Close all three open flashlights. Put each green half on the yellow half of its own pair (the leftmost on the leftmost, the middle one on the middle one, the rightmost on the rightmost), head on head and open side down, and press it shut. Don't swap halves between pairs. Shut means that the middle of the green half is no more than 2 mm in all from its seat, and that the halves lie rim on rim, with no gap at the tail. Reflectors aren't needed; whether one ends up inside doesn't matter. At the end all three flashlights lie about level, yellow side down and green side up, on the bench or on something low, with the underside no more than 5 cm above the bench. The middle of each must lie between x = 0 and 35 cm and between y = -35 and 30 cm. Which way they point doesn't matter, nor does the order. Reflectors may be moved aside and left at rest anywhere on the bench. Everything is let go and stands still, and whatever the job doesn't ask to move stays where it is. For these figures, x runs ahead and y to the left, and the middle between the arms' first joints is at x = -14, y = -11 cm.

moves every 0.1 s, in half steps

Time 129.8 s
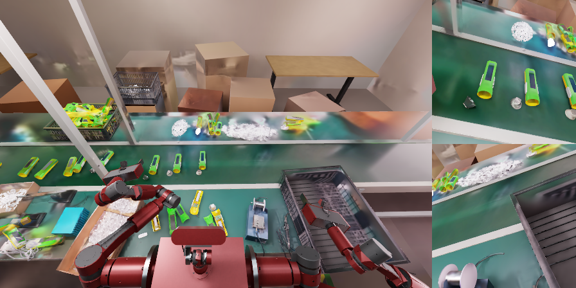C546 R614694353500535594595529489092e681695255 L392693401496542591596478514092e430720372

L493484505506498504500
L487474510511494506500
L477446517520490511500
L467424523529488516500
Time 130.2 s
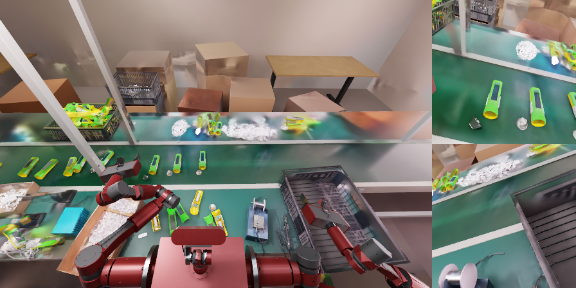C546 R614694353500535594595529489092e681694256 L387683404489529595597482517092e429720372

L460400524535488520500
L458382523538486523500
L460372519542488525500
L463370516541490528500
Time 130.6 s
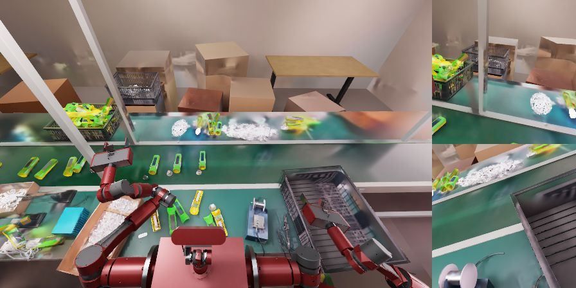C546 R614694353500535594595529489092e681694256 L379655409477495597597494522092e421722375

L465370511539494533500
L468368507538496538500
L469368503536496548500
L468372497535496555500
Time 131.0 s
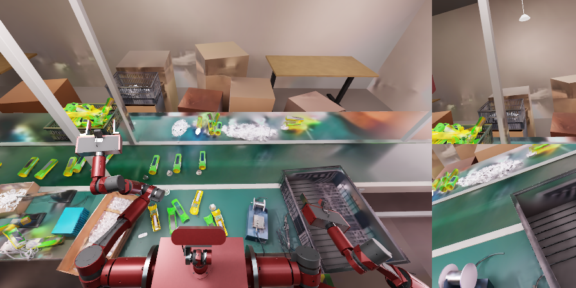C546 R614694353500535594595529489092e681694256 L373625410483461590595519526092e400723378

L467394488529498557500e328508501
L468414481524498559500e308506486
L466438471518496560500
L472460466512496558500
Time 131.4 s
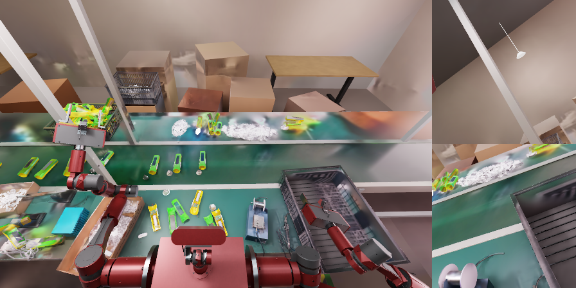C546 R614694353500535594595529489092e681694255 L367608405505442582578553533092e363723374

L475478458508496553500
Re497498488 L474492455504498549500e331496413
Re497496488 L475508452500502544500e336496395
L478520449496504541500
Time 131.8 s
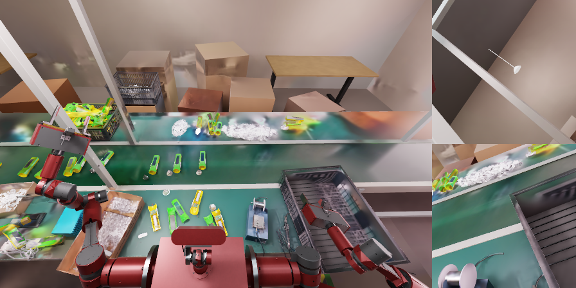C546 R614694353500535594595529488092e681694254 L362606395526446580554577534092e330721356

L479536442491506534500
L481548436488508527500
R489502514500494496480 L478562429482508523500e419504389
R476506526503488492480 L478574420476510519500e432504394
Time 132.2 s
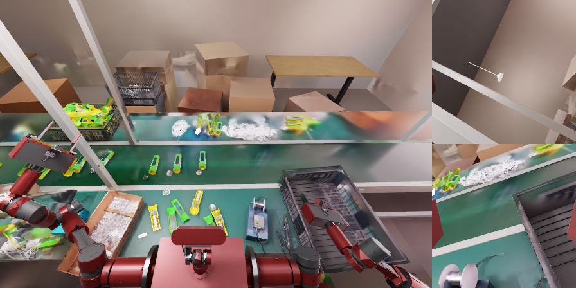C546 R612694355498535594596528492075e681692255 L358617379541461582540589522092e311721334

R459510546505478487494 L474590415468508512500
R443512564505472481500 L465598410462506503500
R438518569504470479500e494428527 L475608417452500499500
R437520571504468479500 L482614418444492496500
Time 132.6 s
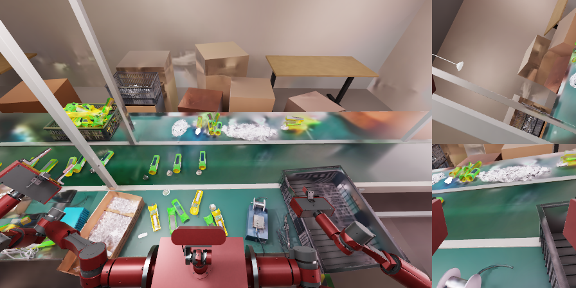C546 R600696369483532593598514514072e680682262 L352639361544490589540591490092e303717317

R435520572504468479500 L494616431433478497500
R436522569504468479500 L505616441423468499500
R432524574503464477500 L504614448419458500500
R430522579505464476500 L500612456418452501500
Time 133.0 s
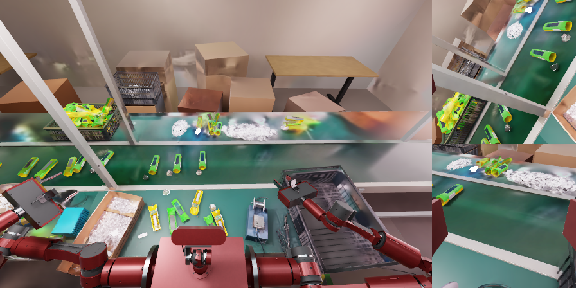C546 R585699385464532588592497539072e676664277 L353664348522542588552571453092e296697290

R422526582505462476500 L505596467425454502500
R413530586506458473500 L512582473430458504500
R403538577503458477500 L522574486433462507500
R395538565500460480500 L529568496437466510500
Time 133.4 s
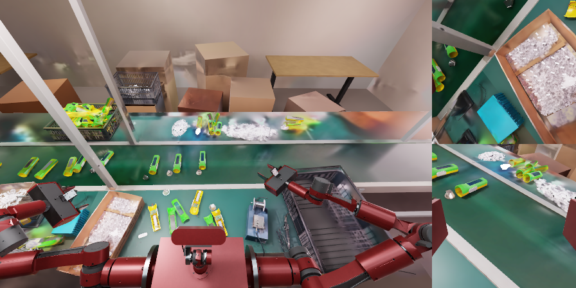C546 R566705402445536575574480564072e665649303 L358681344497582558567544440092e307662266

R389546546495464485500 L543572508437476521500
R385550533493466488500 L553574516436484528500e657296549
R385554516489470494500 L564580518435502535500
R383558503486474497500 L574588520431518537500
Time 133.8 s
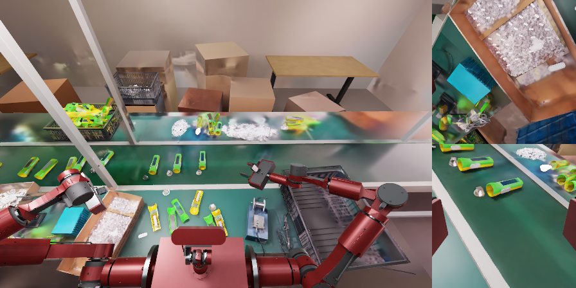C546 R541715408431544558555480581072e645639327 L371697347475596514563527427092e339625278

R382558495485476500500 L584592518432540539500
R383558488484478503500 L593592518433558536500
R384558485484478503500 L598588520441572526500
R384558485484478503500 L601582521448580516500
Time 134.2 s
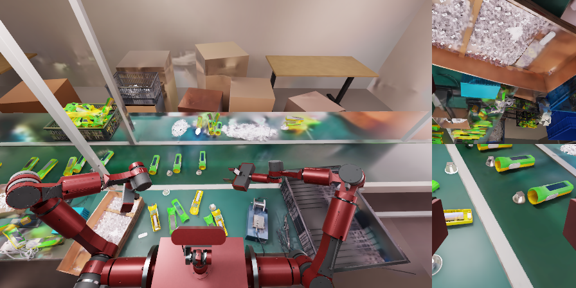C546 R516727406422548540541491591072e627641346 L392716352453588489517497402092e371616316

R396552487486480502500 L603576520455586502500e582550637
R409546487487484501500 L607574521459588492500e550560620
R436534493491488500500 L612570521464588478500
R460522493494492501500 L612566521467586469500
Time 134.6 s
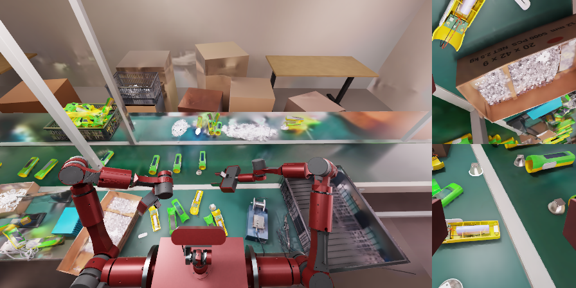C546 R499735404418550527531500595071e609643356 L416731357457590495451472418092e382628340

R481510495 L611560524473582459500
R497504497 L612554525478578451500
L594540524484562453500
L576530524490548456500
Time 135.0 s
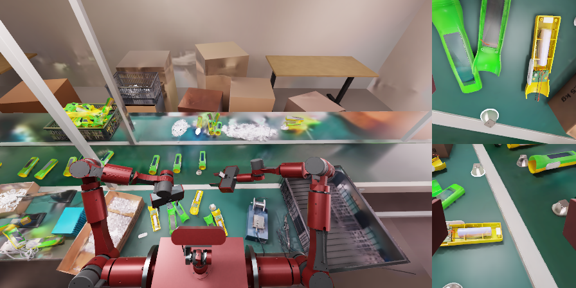C546 R498736404417550526530501595071e607643357 L439741362489599497409488460092e375642354

L552520519493532468500
L531512511496520480500
L513508505498510490500
L501504502e492514508
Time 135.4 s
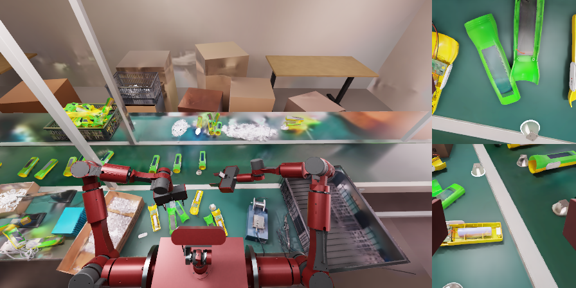C546 R498736404417550526530501595071e607643357 L445742364502600495404500473092e369649358

hold
L497502499
L496502500
L496502502
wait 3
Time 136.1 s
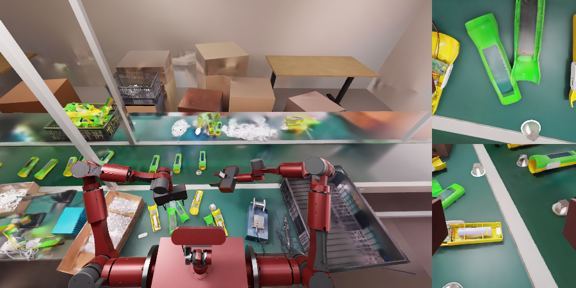C546 R498736404417550526530501595071e607643357 L445743364502600495404501473092e369651359

L497518493500500500465
L494534485500500500465
L486562473498502501489
L480586465
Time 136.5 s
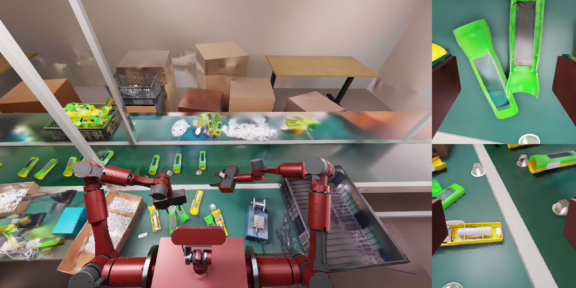C546 R498736404417550526530501595071e607643357 L443753361502600495404500473059e369654361

L479592463
L479590461
L486566473498502501500
L490542482
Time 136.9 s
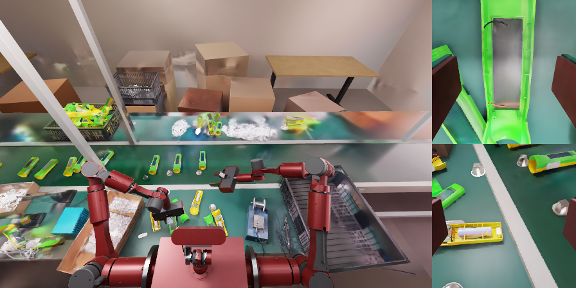C546 R498736404417550526530501595071e607643357 L439769354501600494404500474058e369661365

L496520491
L499504498
hold
hold
L500512500
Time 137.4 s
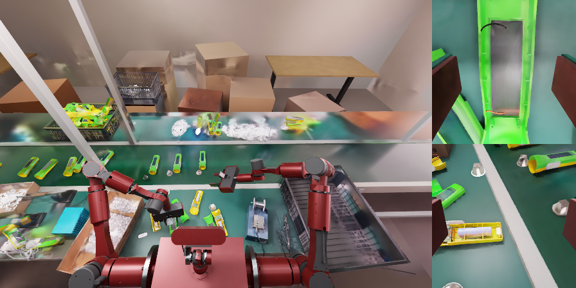C546 R498736404417550526530501595071e607643357 L439771354501600494404500474058e369662366

L499522498500502500500
L499530498
L500534500
L502530499
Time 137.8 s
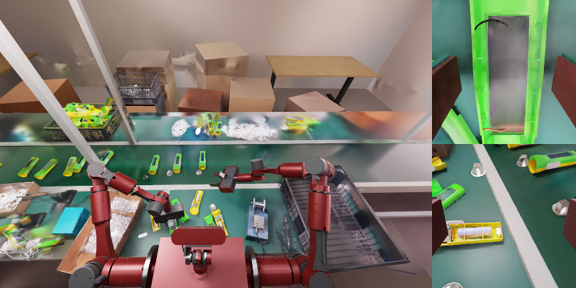C546 R498736404417550526530501595071e607643357 L439777354501600494403500474058e370666368

L501524497
L500512500499500498470
L500502500499500498470
L500500500500500500488
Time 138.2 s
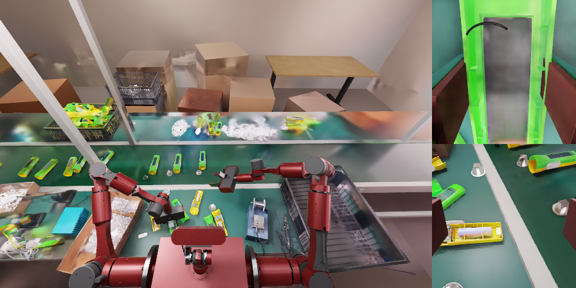C546 R498736404417550526530501595071e607643357 L439779353502600494403500474041e370667369

L500500500500500500487
L500500500500500500487
hold
L496486495
L491472489
L494442496
L501416502
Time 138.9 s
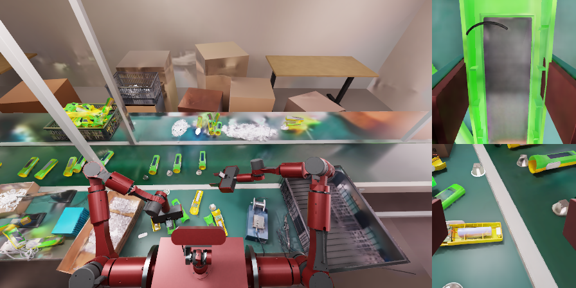C546 R498736404417550526530501595071e607643357 L438770352502600493403500475041e368663366

L521412532495484493490
L537416560488470488490
L552442584482462484490
L559470594479454481490
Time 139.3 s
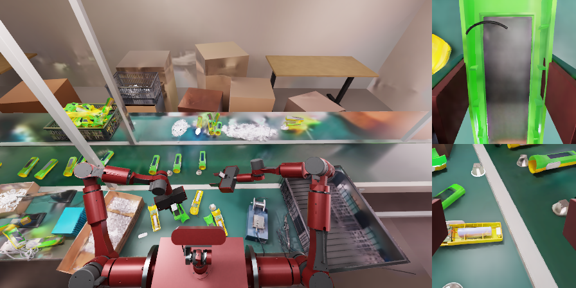C546 R498736404417550526530501595071e607643357 L448755366514598485412506453041e364661364

L561480600479452481490
L562480597479454481490
L564480601478454479490
L565482598478454479490e523552527
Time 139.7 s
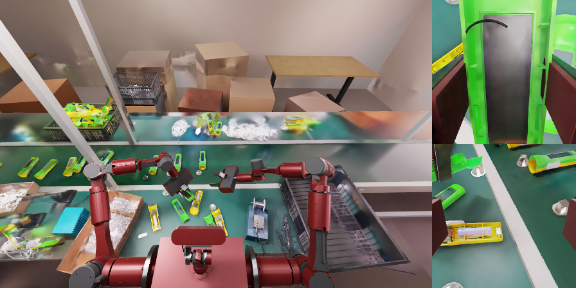C546 R498736404417550526530501595071e607643357 L459751386533592479432508427041e366669368

L562482597479454481490
L563482599479454481490
L564488581482462484490
L561494559485470487490
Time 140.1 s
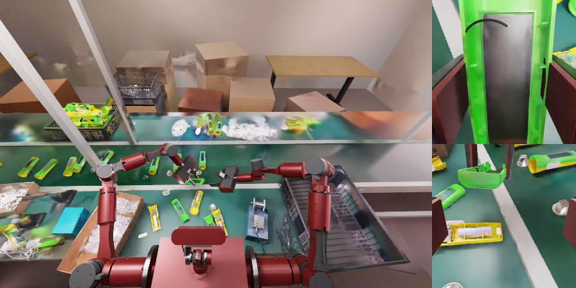C546 R498736404417550526530501595071e607643357 L474747408554582480464502407041e374678373

L548502529492482492490
L537510504497494497490
L519506498e511518506
L505502498e500514504
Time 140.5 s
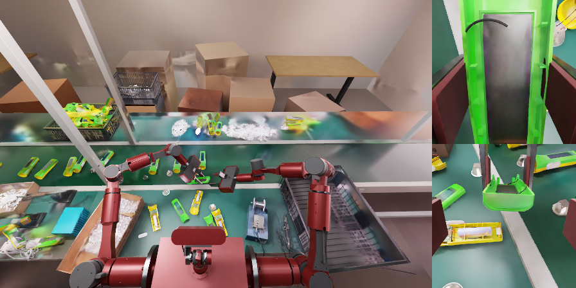C546 R498736404417550526530501595071e607643357 L481748410557580481469500405041e379681375

hold
hold
hold
R487508506
R476514510499502498500
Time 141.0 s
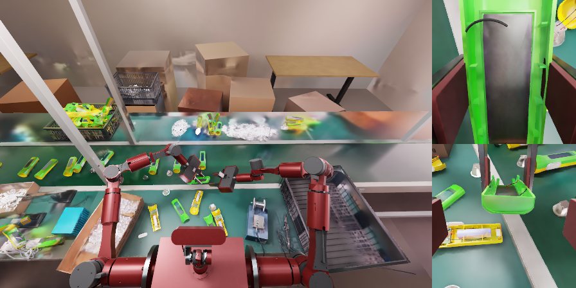C546 R496737405417550526530501595071e606644358 L481748410558580481469500405041e379682375

R464522513
R454528516497500499500
R462526512
R472520506
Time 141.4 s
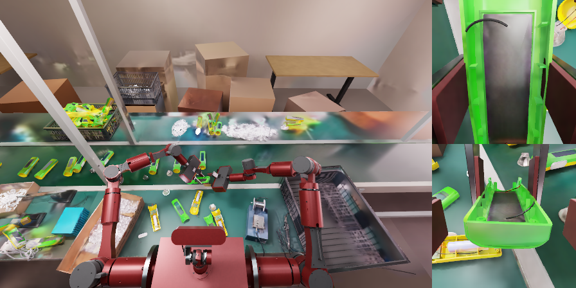C546 R488742408418551526531502595071e598648363 L481748410558580481469500405041e379682375

R486510504500500500460
R496502502500500500460
R500500500500500500480
R500500500500500500487
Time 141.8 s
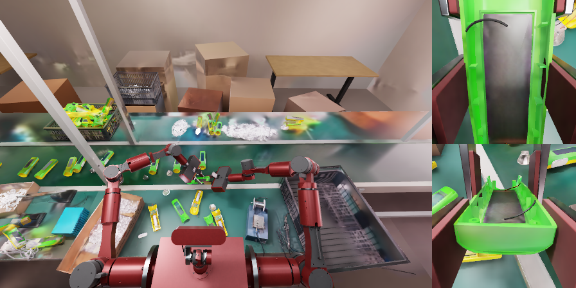C546 R487743408418551526531502595040e598649364 L481748410557580481469500405041e379682375

R500500500500500500487
R500500500500500500487
L500500500500500500532
L500500500500500500532
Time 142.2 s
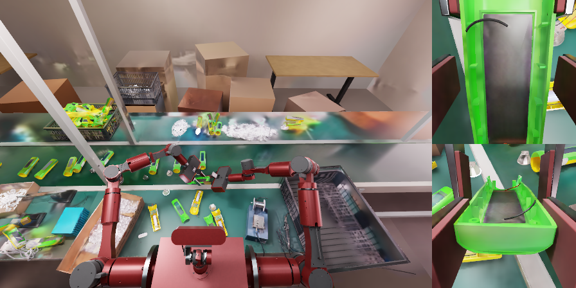C546 R487743408418551526531502595040e598650364 L481748410557580481469499405066e379682375

R500500500517490495490 L500500500500500500513
R500500500533480490490
R500498500552468484490
R503500501569458478490
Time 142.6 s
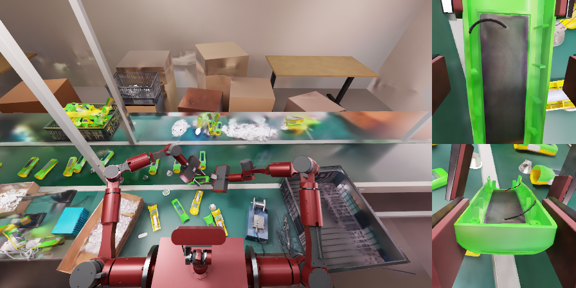C546 R487742408418551526510468594040e600651364 L481748410557580481469499405072e379682375

R500500500578452474490 L502494499499500498500
R500500500586448471490 L505488498496500495500
R500498500586446473490 L504492498e499514503
R501500502586446473490
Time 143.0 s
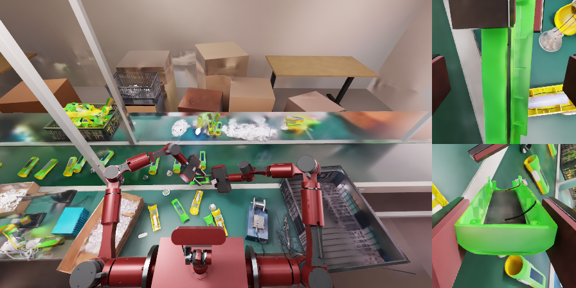C546 R487742408418551526466420550040e602653365 L482746410559578479469498405072e378683375

R501500502586446473490
R500500500584446472490
R500500500586448471490
R499500498586446473490
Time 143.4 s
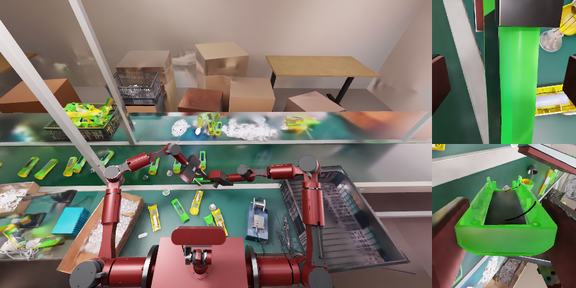C546 R487743408418551526444419483040e603654365 L482746410559578479469498405072e378683375

R500500500586446473490
R500500500586446473490
R500500500580450474490
R500500500576452475490
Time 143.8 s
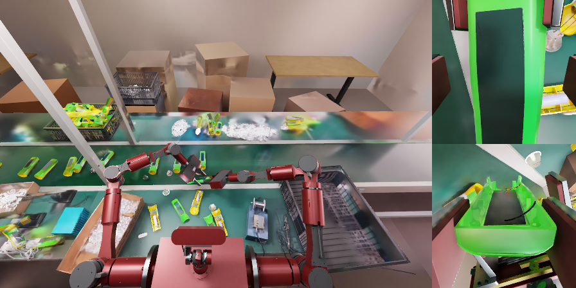C546 R487742408418551526456472415040e603654365 L482746410559578479469498405072e378683375

R500500500559464481490
R500500500540476487490
R500500500519488494490
hold
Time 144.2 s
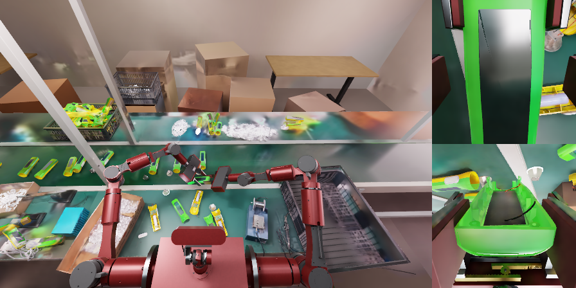C546 R487742408418551526468498405040e603653365 L482746410559578479469498405072e378683375

hold
hold
L500500500503498501482
L501498502506498499482
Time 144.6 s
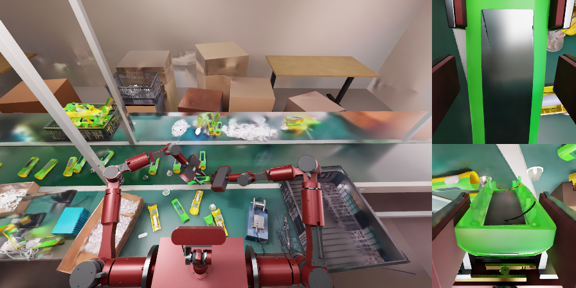C546 R487742408418551526468498405040e603653365 L482746410559578481470499405058e378683375

L501498502505498498495
L501498502505498498500
L500500500504498498471
L500500500500498500471
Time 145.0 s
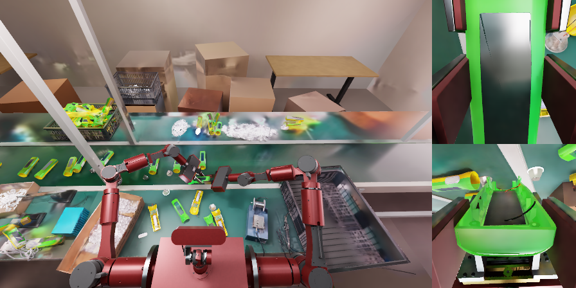C546 R487742409418551526468498405040e603653365 L482746410561578484471503404041e376682375

L500500500500500500488
L500500500500500500488
L500500500500500500488
R500500500500498500532
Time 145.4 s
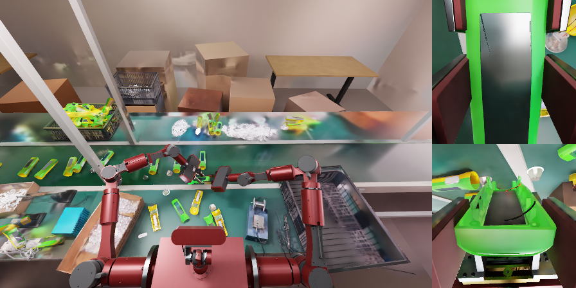C546 R487742408418551526469498405050e603653365 L482746410561578484471502404041e375682375

R500500500500500500532
R500500500502500499512 L483498505
L465498511
L435498507502504504490
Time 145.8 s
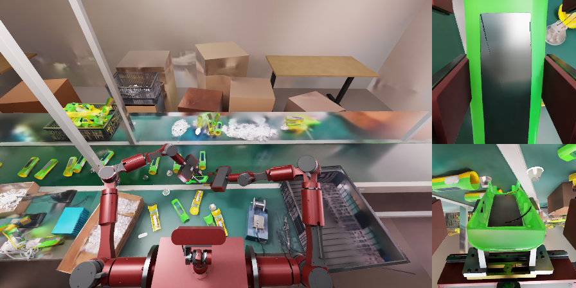C546 R487742408418551526469498405072e602653365 L476745411560578483470503405041e372682374

L410500498505508507490
R487496486498496496500 L404510459512522512490
R475492472499494494500 L407520423516534517490
R451486447501488487500 L409522411517534519490
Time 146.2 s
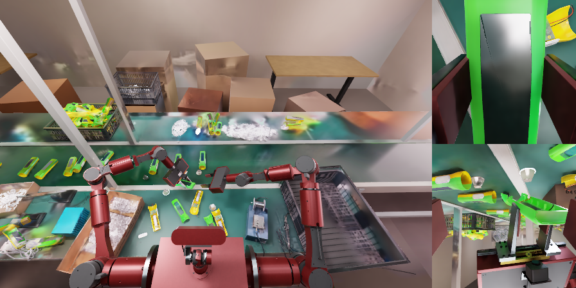C546 R483741404419554523472499404072e597649362 L456749400548586481452507412041e358679369

R431482428497482479500 L409522411518534521490
R419478415498480475500 L409520413518536521490
R413478407500478474500 L411522410518536521490e442490467
R409476402500476474500 L409522413518536521490e444494466
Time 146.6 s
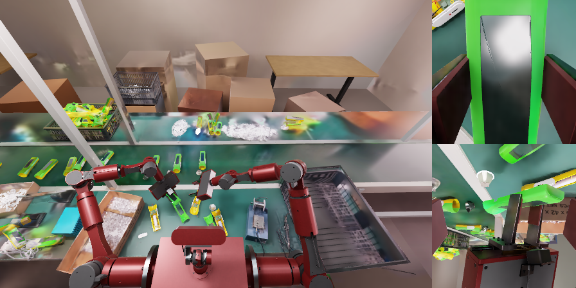C546 R466737385428569510488501401072e575637351 L436754380528594482429508430041e345675362

R412476403497478473500 L409522413518536521490
R421478414499480477500 L411522410518536521490
R429482422499480478500 L412522414518536521490
R449488444500486485500 L431544432514528516490
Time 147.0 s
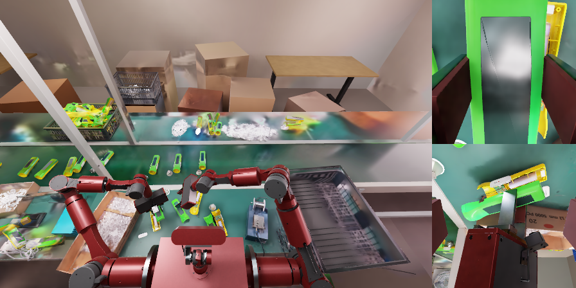C546 R449732367440580499503500400072e557633341 L418760361509599490412503453041e336674355

R468494466500492491500 L451562454511520510490
R487498486499498494500 L475554474504510505490
R496500495 L493542494
L498522501
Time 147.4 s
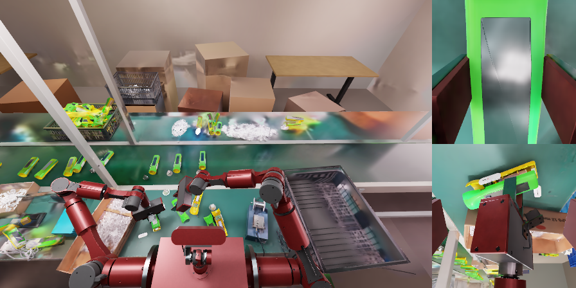C546 R446732364443582497505500400072e552633338 L413770356505600493409501458041e333679355

L499506498
hold
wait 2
L503500497
L504500494497502499490
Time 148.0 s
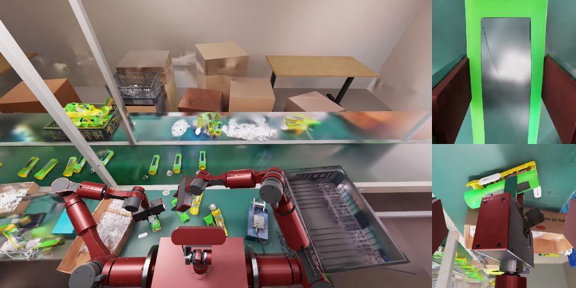C546 R446732364443582497505500400072e552633338 L413771356505600492409501459041e333680355

L503504497
L501508497
L500508500
L500508500
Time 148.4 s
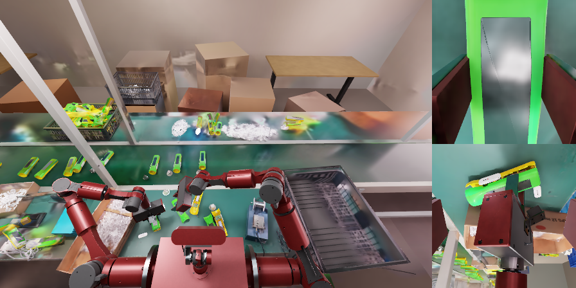C546 R446732364443582497505500400072e552633338 L413772355505600492409501459041e333681356

L500508500
L500508500e494518501
L500510500e494520501
L500510500
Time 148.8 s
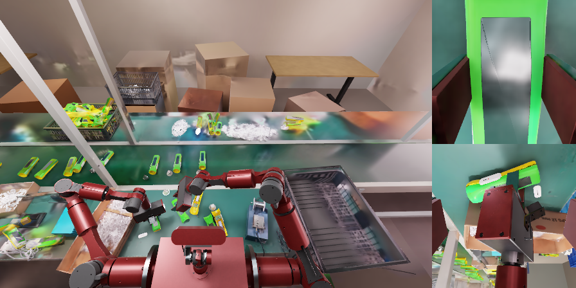C546 R446732364443582497505500400072e552633338 L413774355505599492409501459041e333684356

L500504500
hold
hold
hold
R515500509500498500500 L500502500500500500515
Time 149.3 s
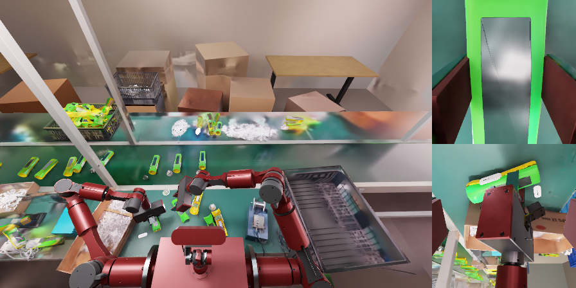C546 R447732364443582497505500400072e553633339 L413774355505600492409501459046e333683356

R531500517500496500500 L500502500500500500515
R558498533500494500500 L500482500
R581500545500492500500 L500462500
R599500557500492500500 L512434512502498499500
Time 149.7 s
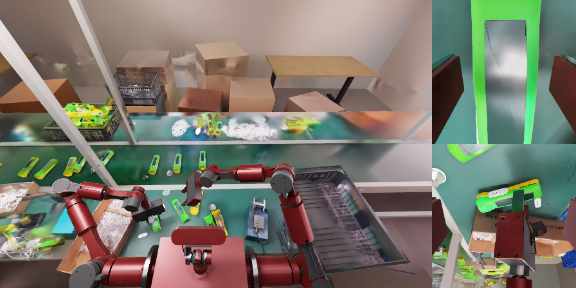C546 R460731372443582494510500401072e565634346 L414769355506599492409502459055e335680356

R610498561499492498500 L523412523504494500500
R612498562499490498500 L557440551506488504500
R612500562500490500500 L589474579509482505500
R612500562499492498500 L600498583510482507500
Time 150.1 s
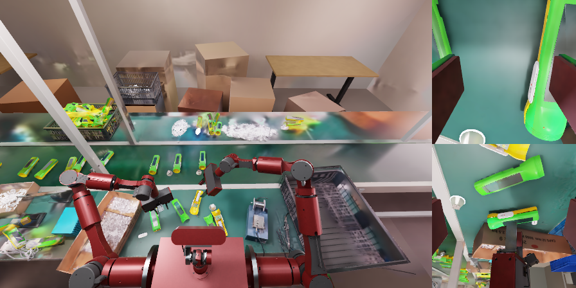C546 R485732385445583490518500402072e586638354 L427758368504600497414502449055e348670361

R614500561499492498500 L600510583510482507500
R601500556500492500500 L576540565509486505500
R587502549500492500500 L552568543506490504500
R561500534 L526560519
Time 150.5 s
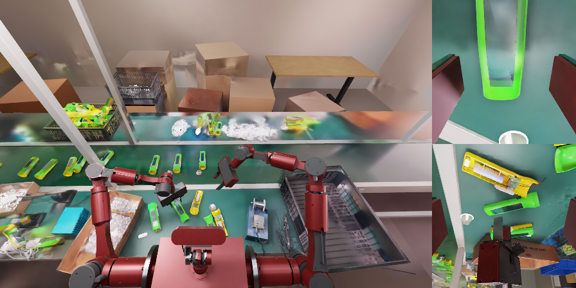C546 R505732396446583487524500403072e600643358 L442767380500600503420502441055e367670369

R537500521499498498500 L506544504
R517500510 L500522500
R505500502 L500506500
hold
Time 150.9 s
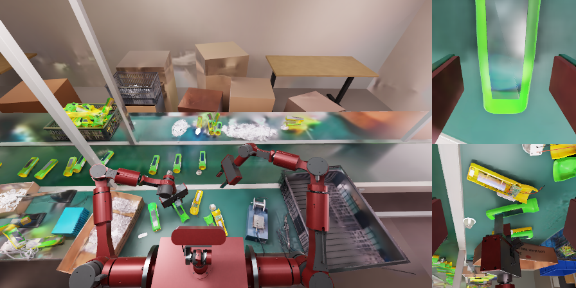C546 R508732398447584486525499403072e603644358 L442772381500600503420502440055e369674371

hold
L501516497499502498504
L503534497
L501538497
L501536497
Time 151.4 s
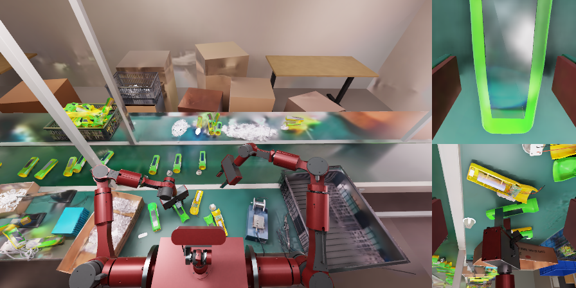C546 R509732398447584486525499403072e603644358 L443778381501600503419502441058e369677372

L502520499498500501469
L500506500498500501469
L499500498500500500487
L500500500500500500488
L500500500500500500488
hold
L500482500
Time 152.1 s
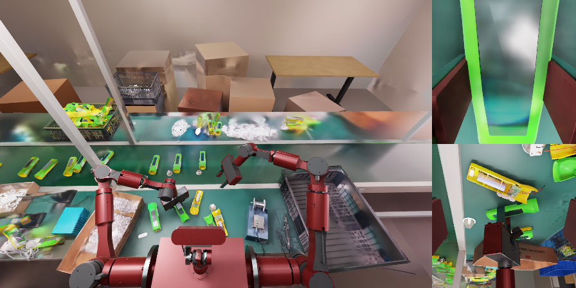C546 R509732398447584486525499403072e603644358 L443780380501600502419502441041e369679373

L500462500
L500430500
L501404502
L526420515500520500490
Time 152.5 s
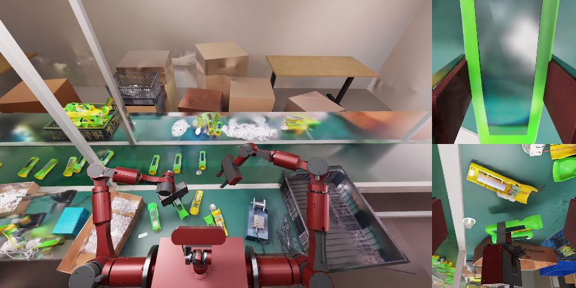C546 R509732398447584486525499403072e603644358 L444764381501600502417502445041e370670370

L551444528497538499490
L566474530496546500490
L571498532496550500490
L571506532494550501490
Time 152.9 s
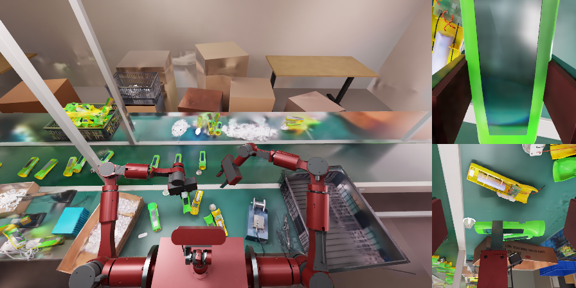C546 R509732398447584486525500403072e603644358 L458758389501600499402501478041e382671372

L569506533494550501490
L566504532496546500490
L565506528496544500490
L546520519497532499490
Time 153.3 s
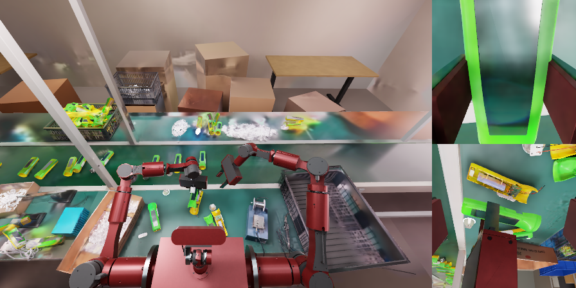C546 R509732398447584486525500403072e603644358 L470759395500600496401501510041e397677375

L528532509498518501490
L514538507500508500490
L504544500
L500538500
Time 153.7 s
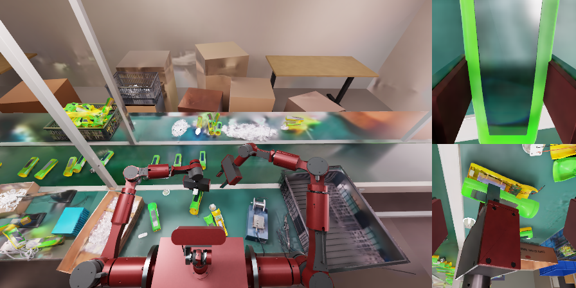C546 R509732398447584486525500403072e603644358 L474768396500600495402501518041e401683376

L500532500
L500518500
L500506500
L500500500
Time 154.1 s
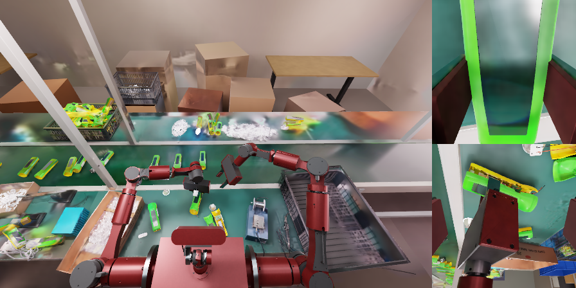C546 R509732398447584486525500403072e603644358 L474771397500600495402501518041e401685376

hold
L501502497
L500504496
L501506497
L499508498
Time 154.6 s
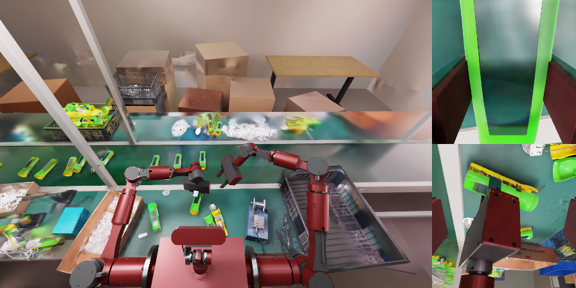C546 R509732398447584486525500403072e603644358 L474772396500600495402501518041e401686376

L499508498
L500508500
L500508500
L500508500
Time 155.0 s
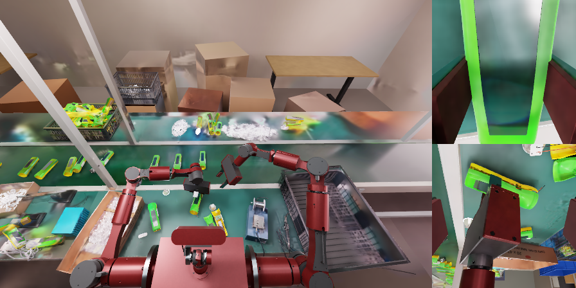C546 R509732398447584486525500403072e603644358 L474773396500600495402501518041e401686377

L502508499
L500508500
L500506500
hold
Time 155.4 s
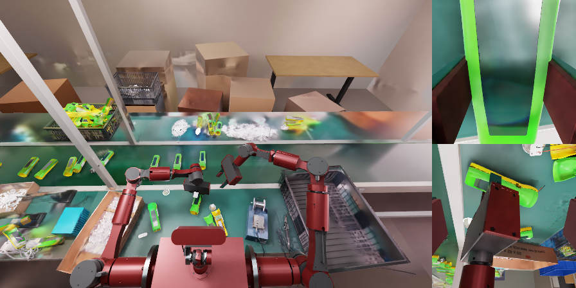C546 R509732398447584486525500403072e603644358 L474775396500600495402501518041e401687377

hold
hold
R500500500501504506500 L500500500500502500515
R500498500500510511500 L500500500500502500515
R501496502498520516500 L500482500
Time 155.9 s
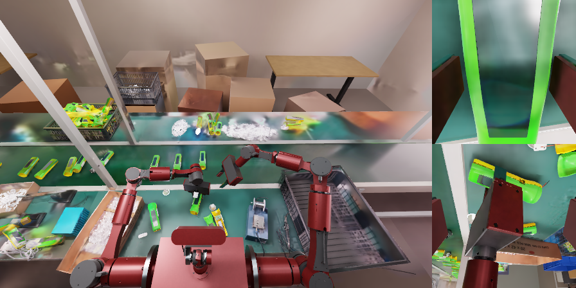C546 R508731398442581489520501402072e607644357 L474775396500600495402501518055e401687377

R500496504499526522500 L500464500
R502494505501532528500 L503436492500498500500
R502492505500536530500 L507414486500496500500
R503494503500534530500 L525432448497482499464
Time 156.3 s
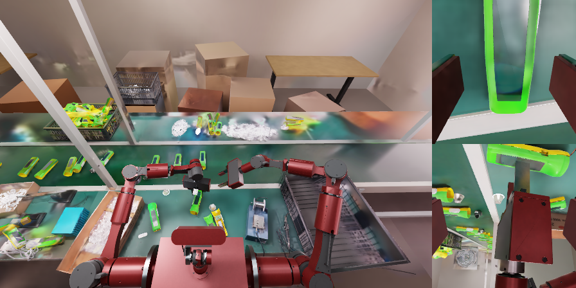C546 R508730399427569503498503400072e618644354 L474763394500600495401501517055e401680375

R502494505500534530500 L541456408495470498464
R504494505500530526500 L546482395495468498489
R503496503501524522500 L549498391493468499500
R501498502499516513500 L549504387493468499500
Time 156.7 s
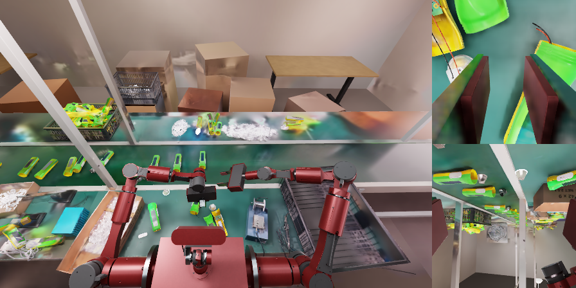C546 R509729400418552522475501403072e626646351 L486758370504599490401502486021e407672372

R501500502500512509500 L549504387493466499500
R500498500500506504500 L551504386493466499500
L549506387493466499500
L538530411496474500500e544502490
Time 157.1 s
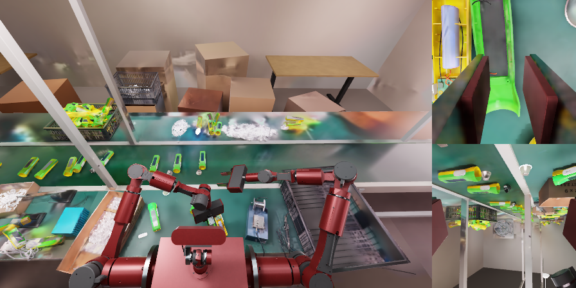C546 R509729400417550525471500404072e627646351 L496760346508599486409502459021e415668368

L528552435497482499500e540520496
L516548467497492499500
L505536491
L499518498
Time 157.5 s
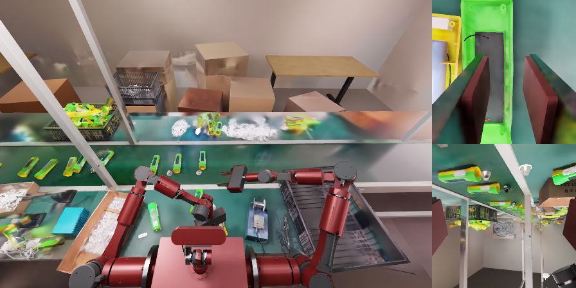C546 R509729400417550525471500404072e627646351 L499769339509598485411501454021e421672368

hold
hold
hold
L500510500
L499522498
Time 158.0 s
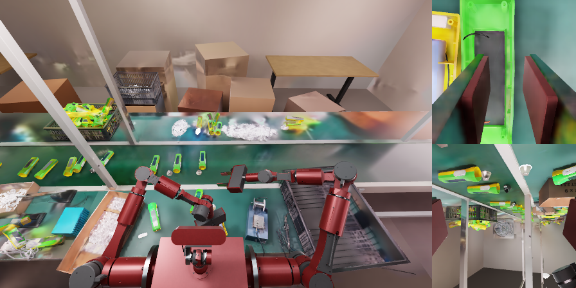C546 R509729400417550525471500404072e627646351 L499771339509598485411501454021e421672369

L497530499503500501500
L497534499
L499528498
L500524500
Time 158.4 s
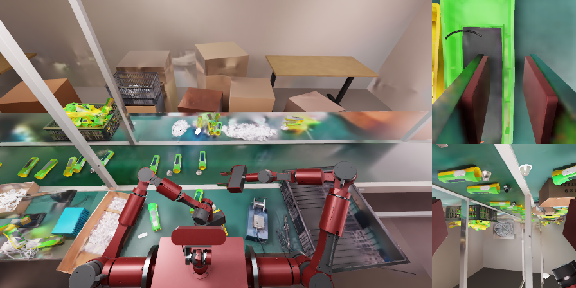C546 R509729400417550525471500404072e627646351 L499777339509599486411502454021e422675369

L500512500500502500480
L497502497500500500480
L497500499500500500495
hold
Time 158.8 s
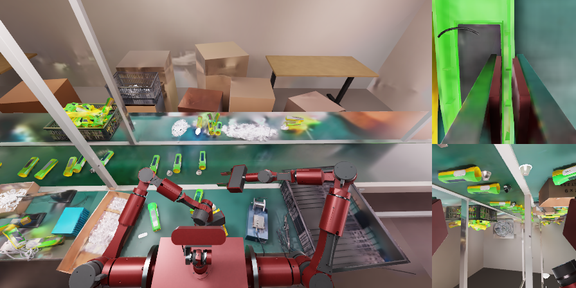C546 R509729400417550525471500404072e627646351 L499778339509599486411502455006e422675369

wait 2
L497484499
L497468497
L497440503
L497418508499498498496
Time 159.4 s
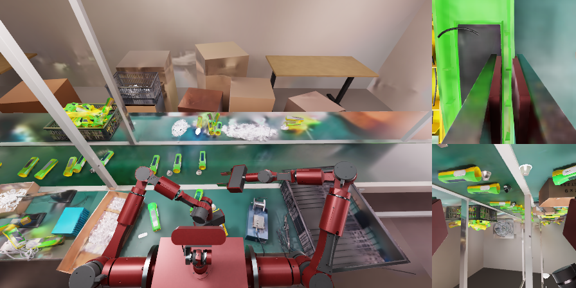C546 R509729400417550525471500404072e627646351 L498769338509599486411501455005e418672369

L487416541492486492496
L475422572487476486496
L466446596485468480496
L462470608482464479496
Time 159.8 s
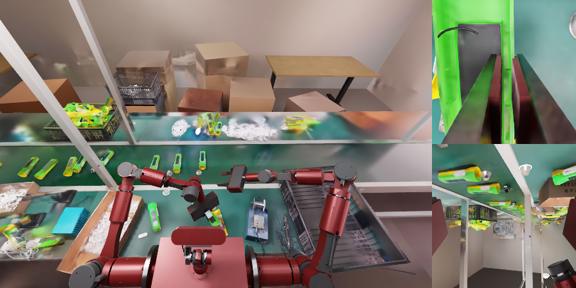C546 R509729400417550525471500404072e627646351 L492755355523595480421506439005e399672372

L460480614480464480496e386560524
L459480612480464480496e397562514
L460478614482462479496
L458478614482462479496
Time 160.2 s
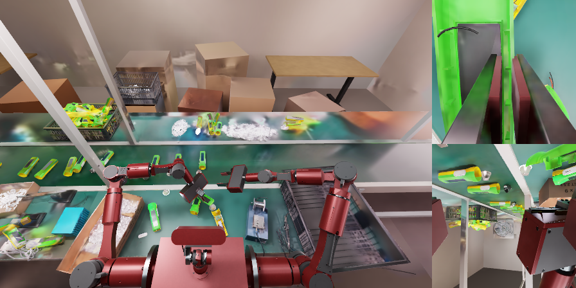C546 R509729400417550525471500404072e627646351 L484750380544587476442507419005e378683375

L459480612480464480496
L459480610480464480496
L470484596483468481496
L480488583486472484496
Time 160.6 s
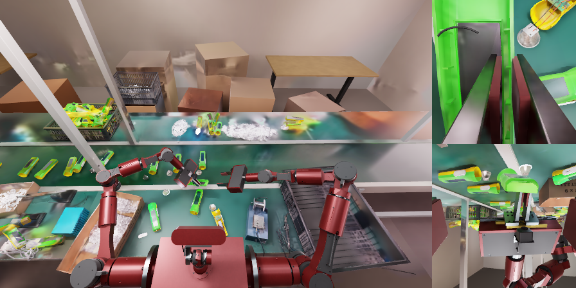C546 R509729400417550525471500404072e627646351 L477745402562576479465502406005e367692375

L502500545492484491496
L525510511496494495496
L517506499
L504502500
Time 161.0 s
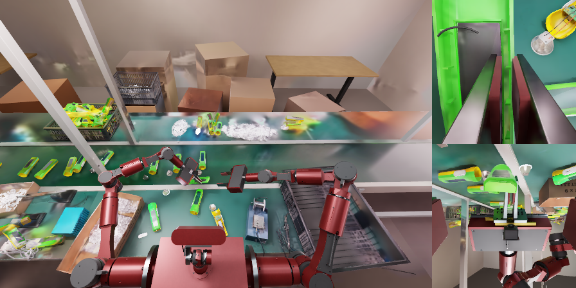C546 R509729400417550525471500404072e627646351 L479746406565573480470500405005e368694375

hold
hold
R489508505
R478516510
R462526512498502501500
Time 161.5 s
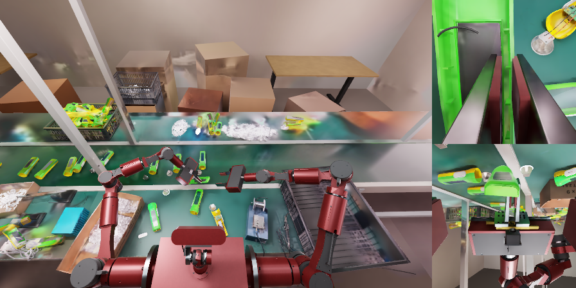C546 R506731402417550526470499405072e623647354 L479746406565573480470500405005e368694375

R449532518496502502500
R444536518496502500500
R444536518
R446534517498500501500
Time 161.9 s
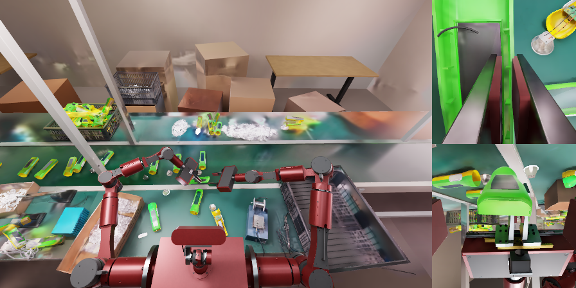C546 R494738406417550526469497405072e612651362 L479746406565573480470500405005e368694375

R450532515
R461524511
R470518507
R486508504498500501460
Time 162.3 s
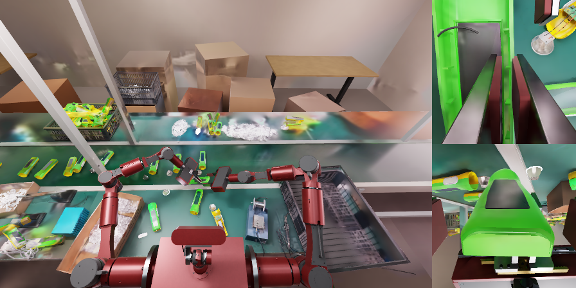C546 R487743408417550525469496405059e605655366 L479746406565573480470500405005e368694375

R496502502498500501460
R500500500500500500480
R500500500502500499487
R500500500500500500487
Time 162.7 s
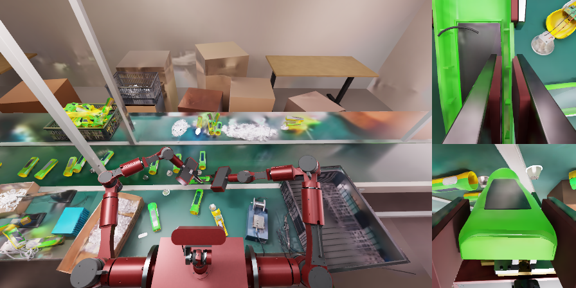C546 R487743409417550525468496405041e604656366 L479746406565573480470500405005e368694375

R500500500500500500487
L500500500500500500515
L500500500500500500515
L491484504
L483470505
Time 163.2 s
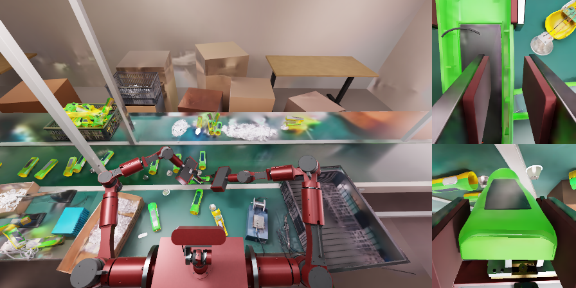C546 R487743409417550525468496405041e604656366 L479745406565573480470500405020e368694375

L489468516498502501540
L498472525496502500540
R500500500483510505490 L505484522495502498528
R500500500467520510490 L507496516496502500512
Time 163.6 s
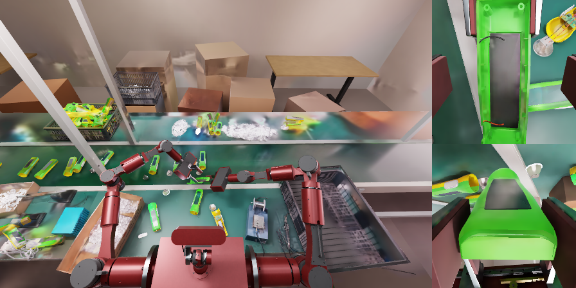C546 R487743408417550525464487408041e604656366 L477739411565572477469497405071e372692376

R500500500448532516490 L506500508
R500500500431542522490 L502500499
R500500500419548525490
R500500500414552527490
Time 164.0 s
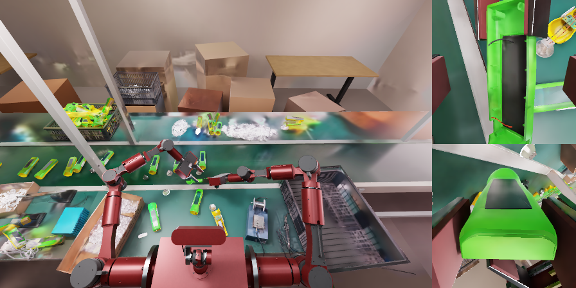C546 R486743408417550525446442438040e604656366 L478739412565572476469497405073e374692376

R500498500414554527490 L508512499
R500498500412554528490 L515526495
R500500500414552527490 L515530494
R501500502414552527490 L514530492
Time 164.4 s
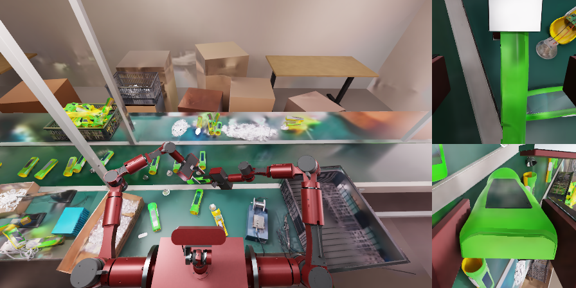C546 R487743408417550525455414524040e603655366 L480744411565572476469497405073e374695377

R498500501414554527490 L509516496
R498500501412554528490 L502504499
R500500500414552527490
R500500500414552527490
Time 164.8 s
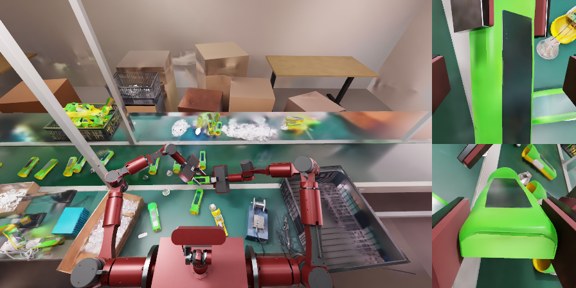C546 R487743408417550525495448585040e600653365 L481746410565572476469496405073e375696377

R500500500417550525490
R500500500423548523490
R500500500443536519490
R500502500460524513490
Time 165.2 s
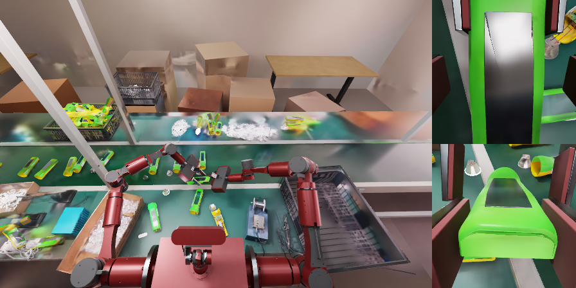C546 R487743408417550526529499596040e597650364 L481746410565572476469496405073e375696377

R500500500481512506490
hold
hold
hold
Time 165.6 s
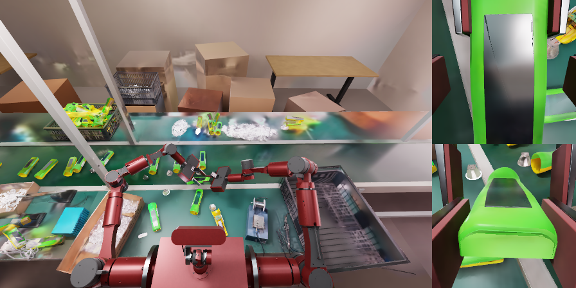C546 R486743408417550526532504595040e596649364 L481746410565572476469496405073e375696377

hold
L500500500498500501482
L497500499498500501482
L499500498498500501467
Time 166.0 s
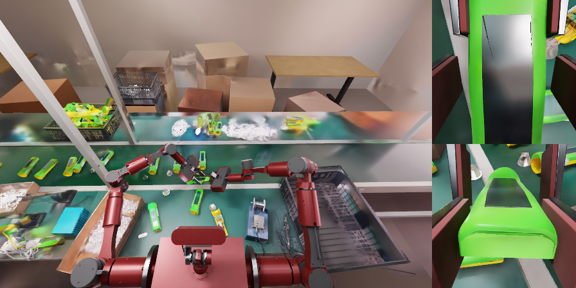C546 R486743408417550526532504595040e596649364 L481746410565572475469496405049e375696377

L500500500500500500471
L499500498500500500488
L498500501498500501488
L500500500500500500488
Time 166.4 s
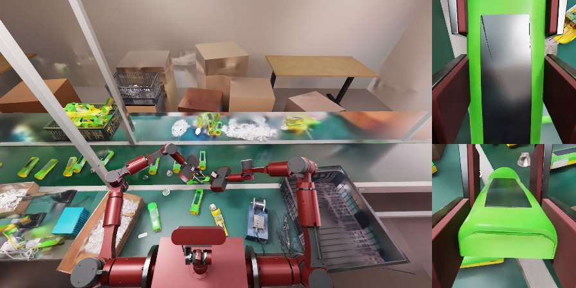C546 R486743408417550526532504595040e596649364 L481746410565572475469496405041e375696377

R500500500500500500532 L500500500
R500500500500500500532
R515492495500500500512
R528482490
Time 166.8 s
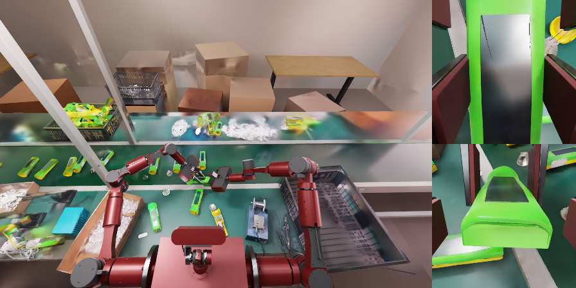C546 R488742408417550526532504595072e597647362 L481746410565572475469496405041e375696377

R555468480500496500500
R576458473500494500500
R583468461501478502500 L507502486503506501490
R582482449501462506500 L513506470504510505490
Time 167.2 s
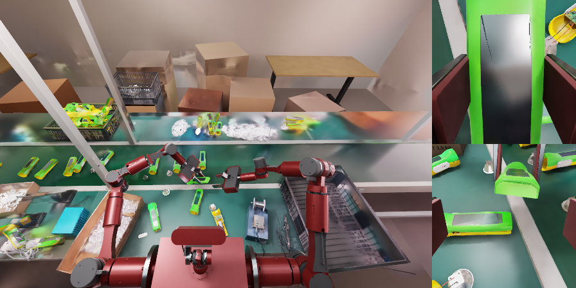C546 R502736401415549518523504597072e603639355 L481746409565572475468496405041e375696377

R580496443502454505500 L527512447511520510490
R575504441502448505500 L538516427516530512490
R578506440500444504500 L546518410520536515490
R582508433500442504500 L552522399521540517490
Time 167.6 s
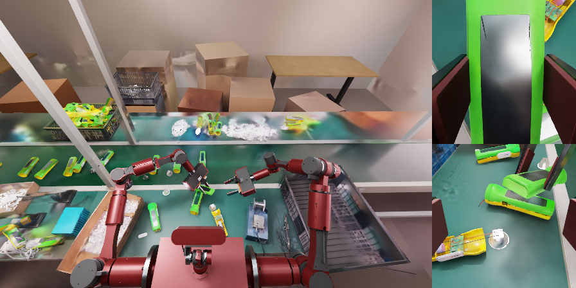C546 R521735386413545479478503598071e610643357 L490750391549582471446503416041e385689377

R578506438502446505500 L555522395521542517490
R572506445501450506500 L554522393521544519490
R550504460500464504500 L554522393523544518490
R533504475501478502500 L555522395523542518490
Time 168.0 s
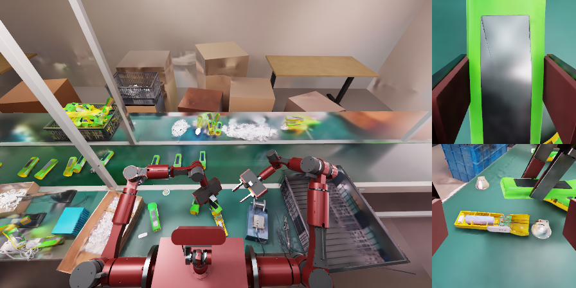C546 R534736376422542453449500586071e613649360 L502755368528592473421506439041e405682375

R514500487500490500500 L553524396521542519490
L551526397521542519490
L541546423516530512490
L526564449510520509490e564528483
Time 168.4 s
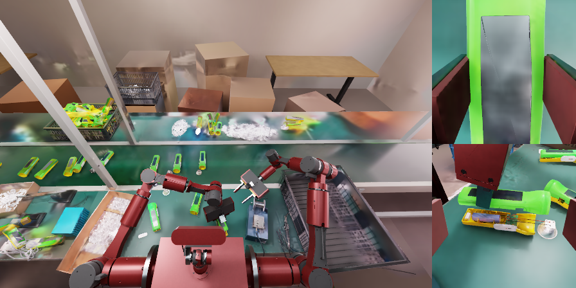C546 R535736375423542451446500584071e613649361 L511763349511598481408503462041e426677368

L511554475506510504490e533532496
L504538489
L500518500
L501504502
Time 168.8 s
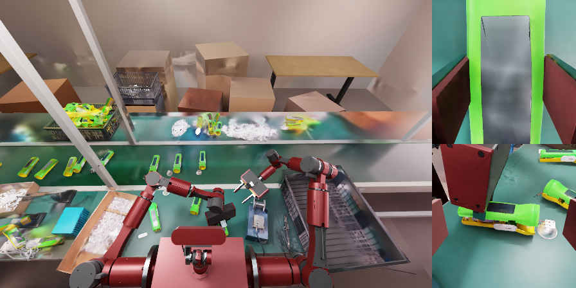C546 R535736375423542451446500584071e613649361 L512770348509598483407502464041e430682368

hold
hold
L499504498497502499490
L498508496
L498510496
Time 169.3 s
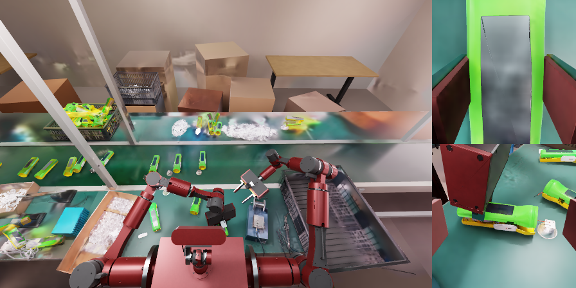C546 R535736375423542451446500584071e613649361 L512771347510598482406503465041e430683368

L500510500
L501510502
L500510500
L500508500
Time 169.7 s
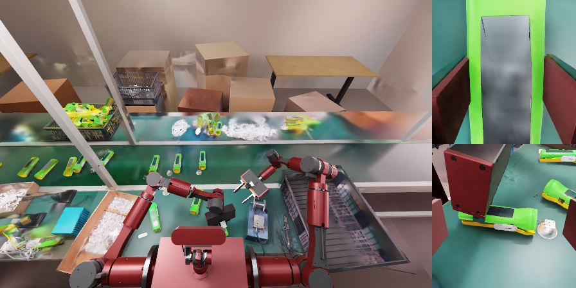C546 R535736375423542451446500584071e613649361 L512773347510598482406503465041e430684369

L500508500
L500510500
L500510500
hold
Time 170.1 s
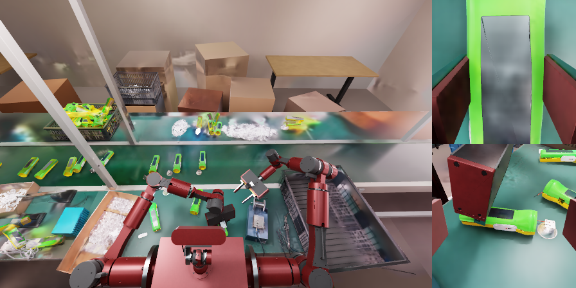C546 R535736375423542451446500584071e613649361 L512774347510598482406503465041e430685369

hold
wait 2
L501500502500500500517
L500500500500500500517
L499488503
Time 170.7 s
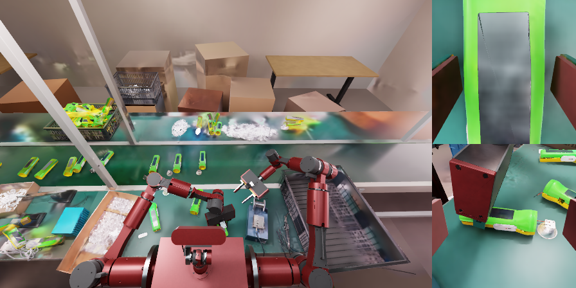C546 R535736375423542451446500584071e613649361 L512775347510598482406503465057e430684369

L498474505
L495452509
L495436513
L495432513
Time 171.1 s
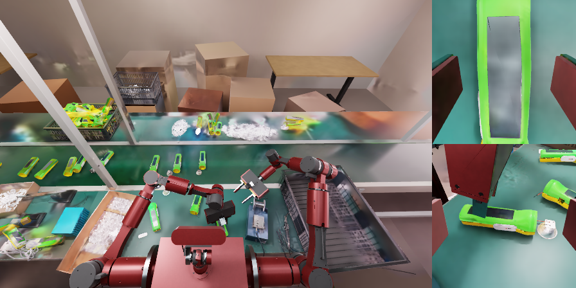C546 R535736375423542451446500584071e613649361 L511764349509598482406503466057e428680368

L494434511
L495452509
L496468506
L499484503
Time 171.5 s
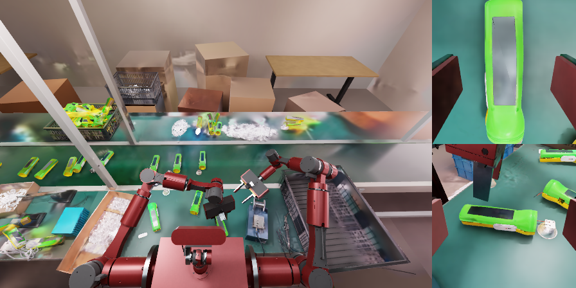C546 R535736375423542451446500584071e613649361 L510755351510598482406503466057e426675368

L501496502
hold
hold
hold
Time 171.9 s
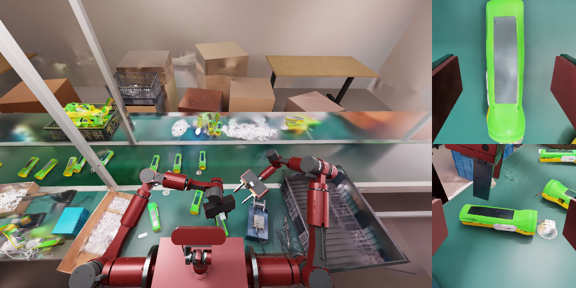C546 R535736375423542451446500584071e613649361 L510755351510598482406503466057e426675367

hold
hold
hold
hold
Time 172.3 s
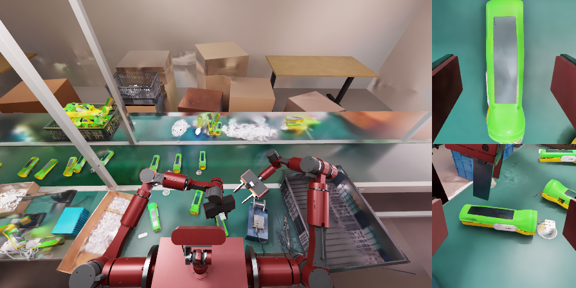C546 R535736375423542451446500584071e613649361 L510755351510598482406503466057e426675367

hold
hold
hold
hold
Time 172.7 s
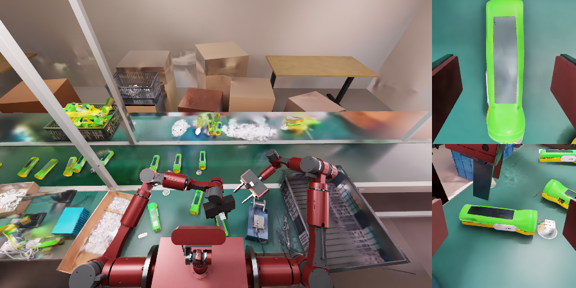C546 R535736375423542451446500584071e613649361 L510755351510598482406503466057e426675367

done
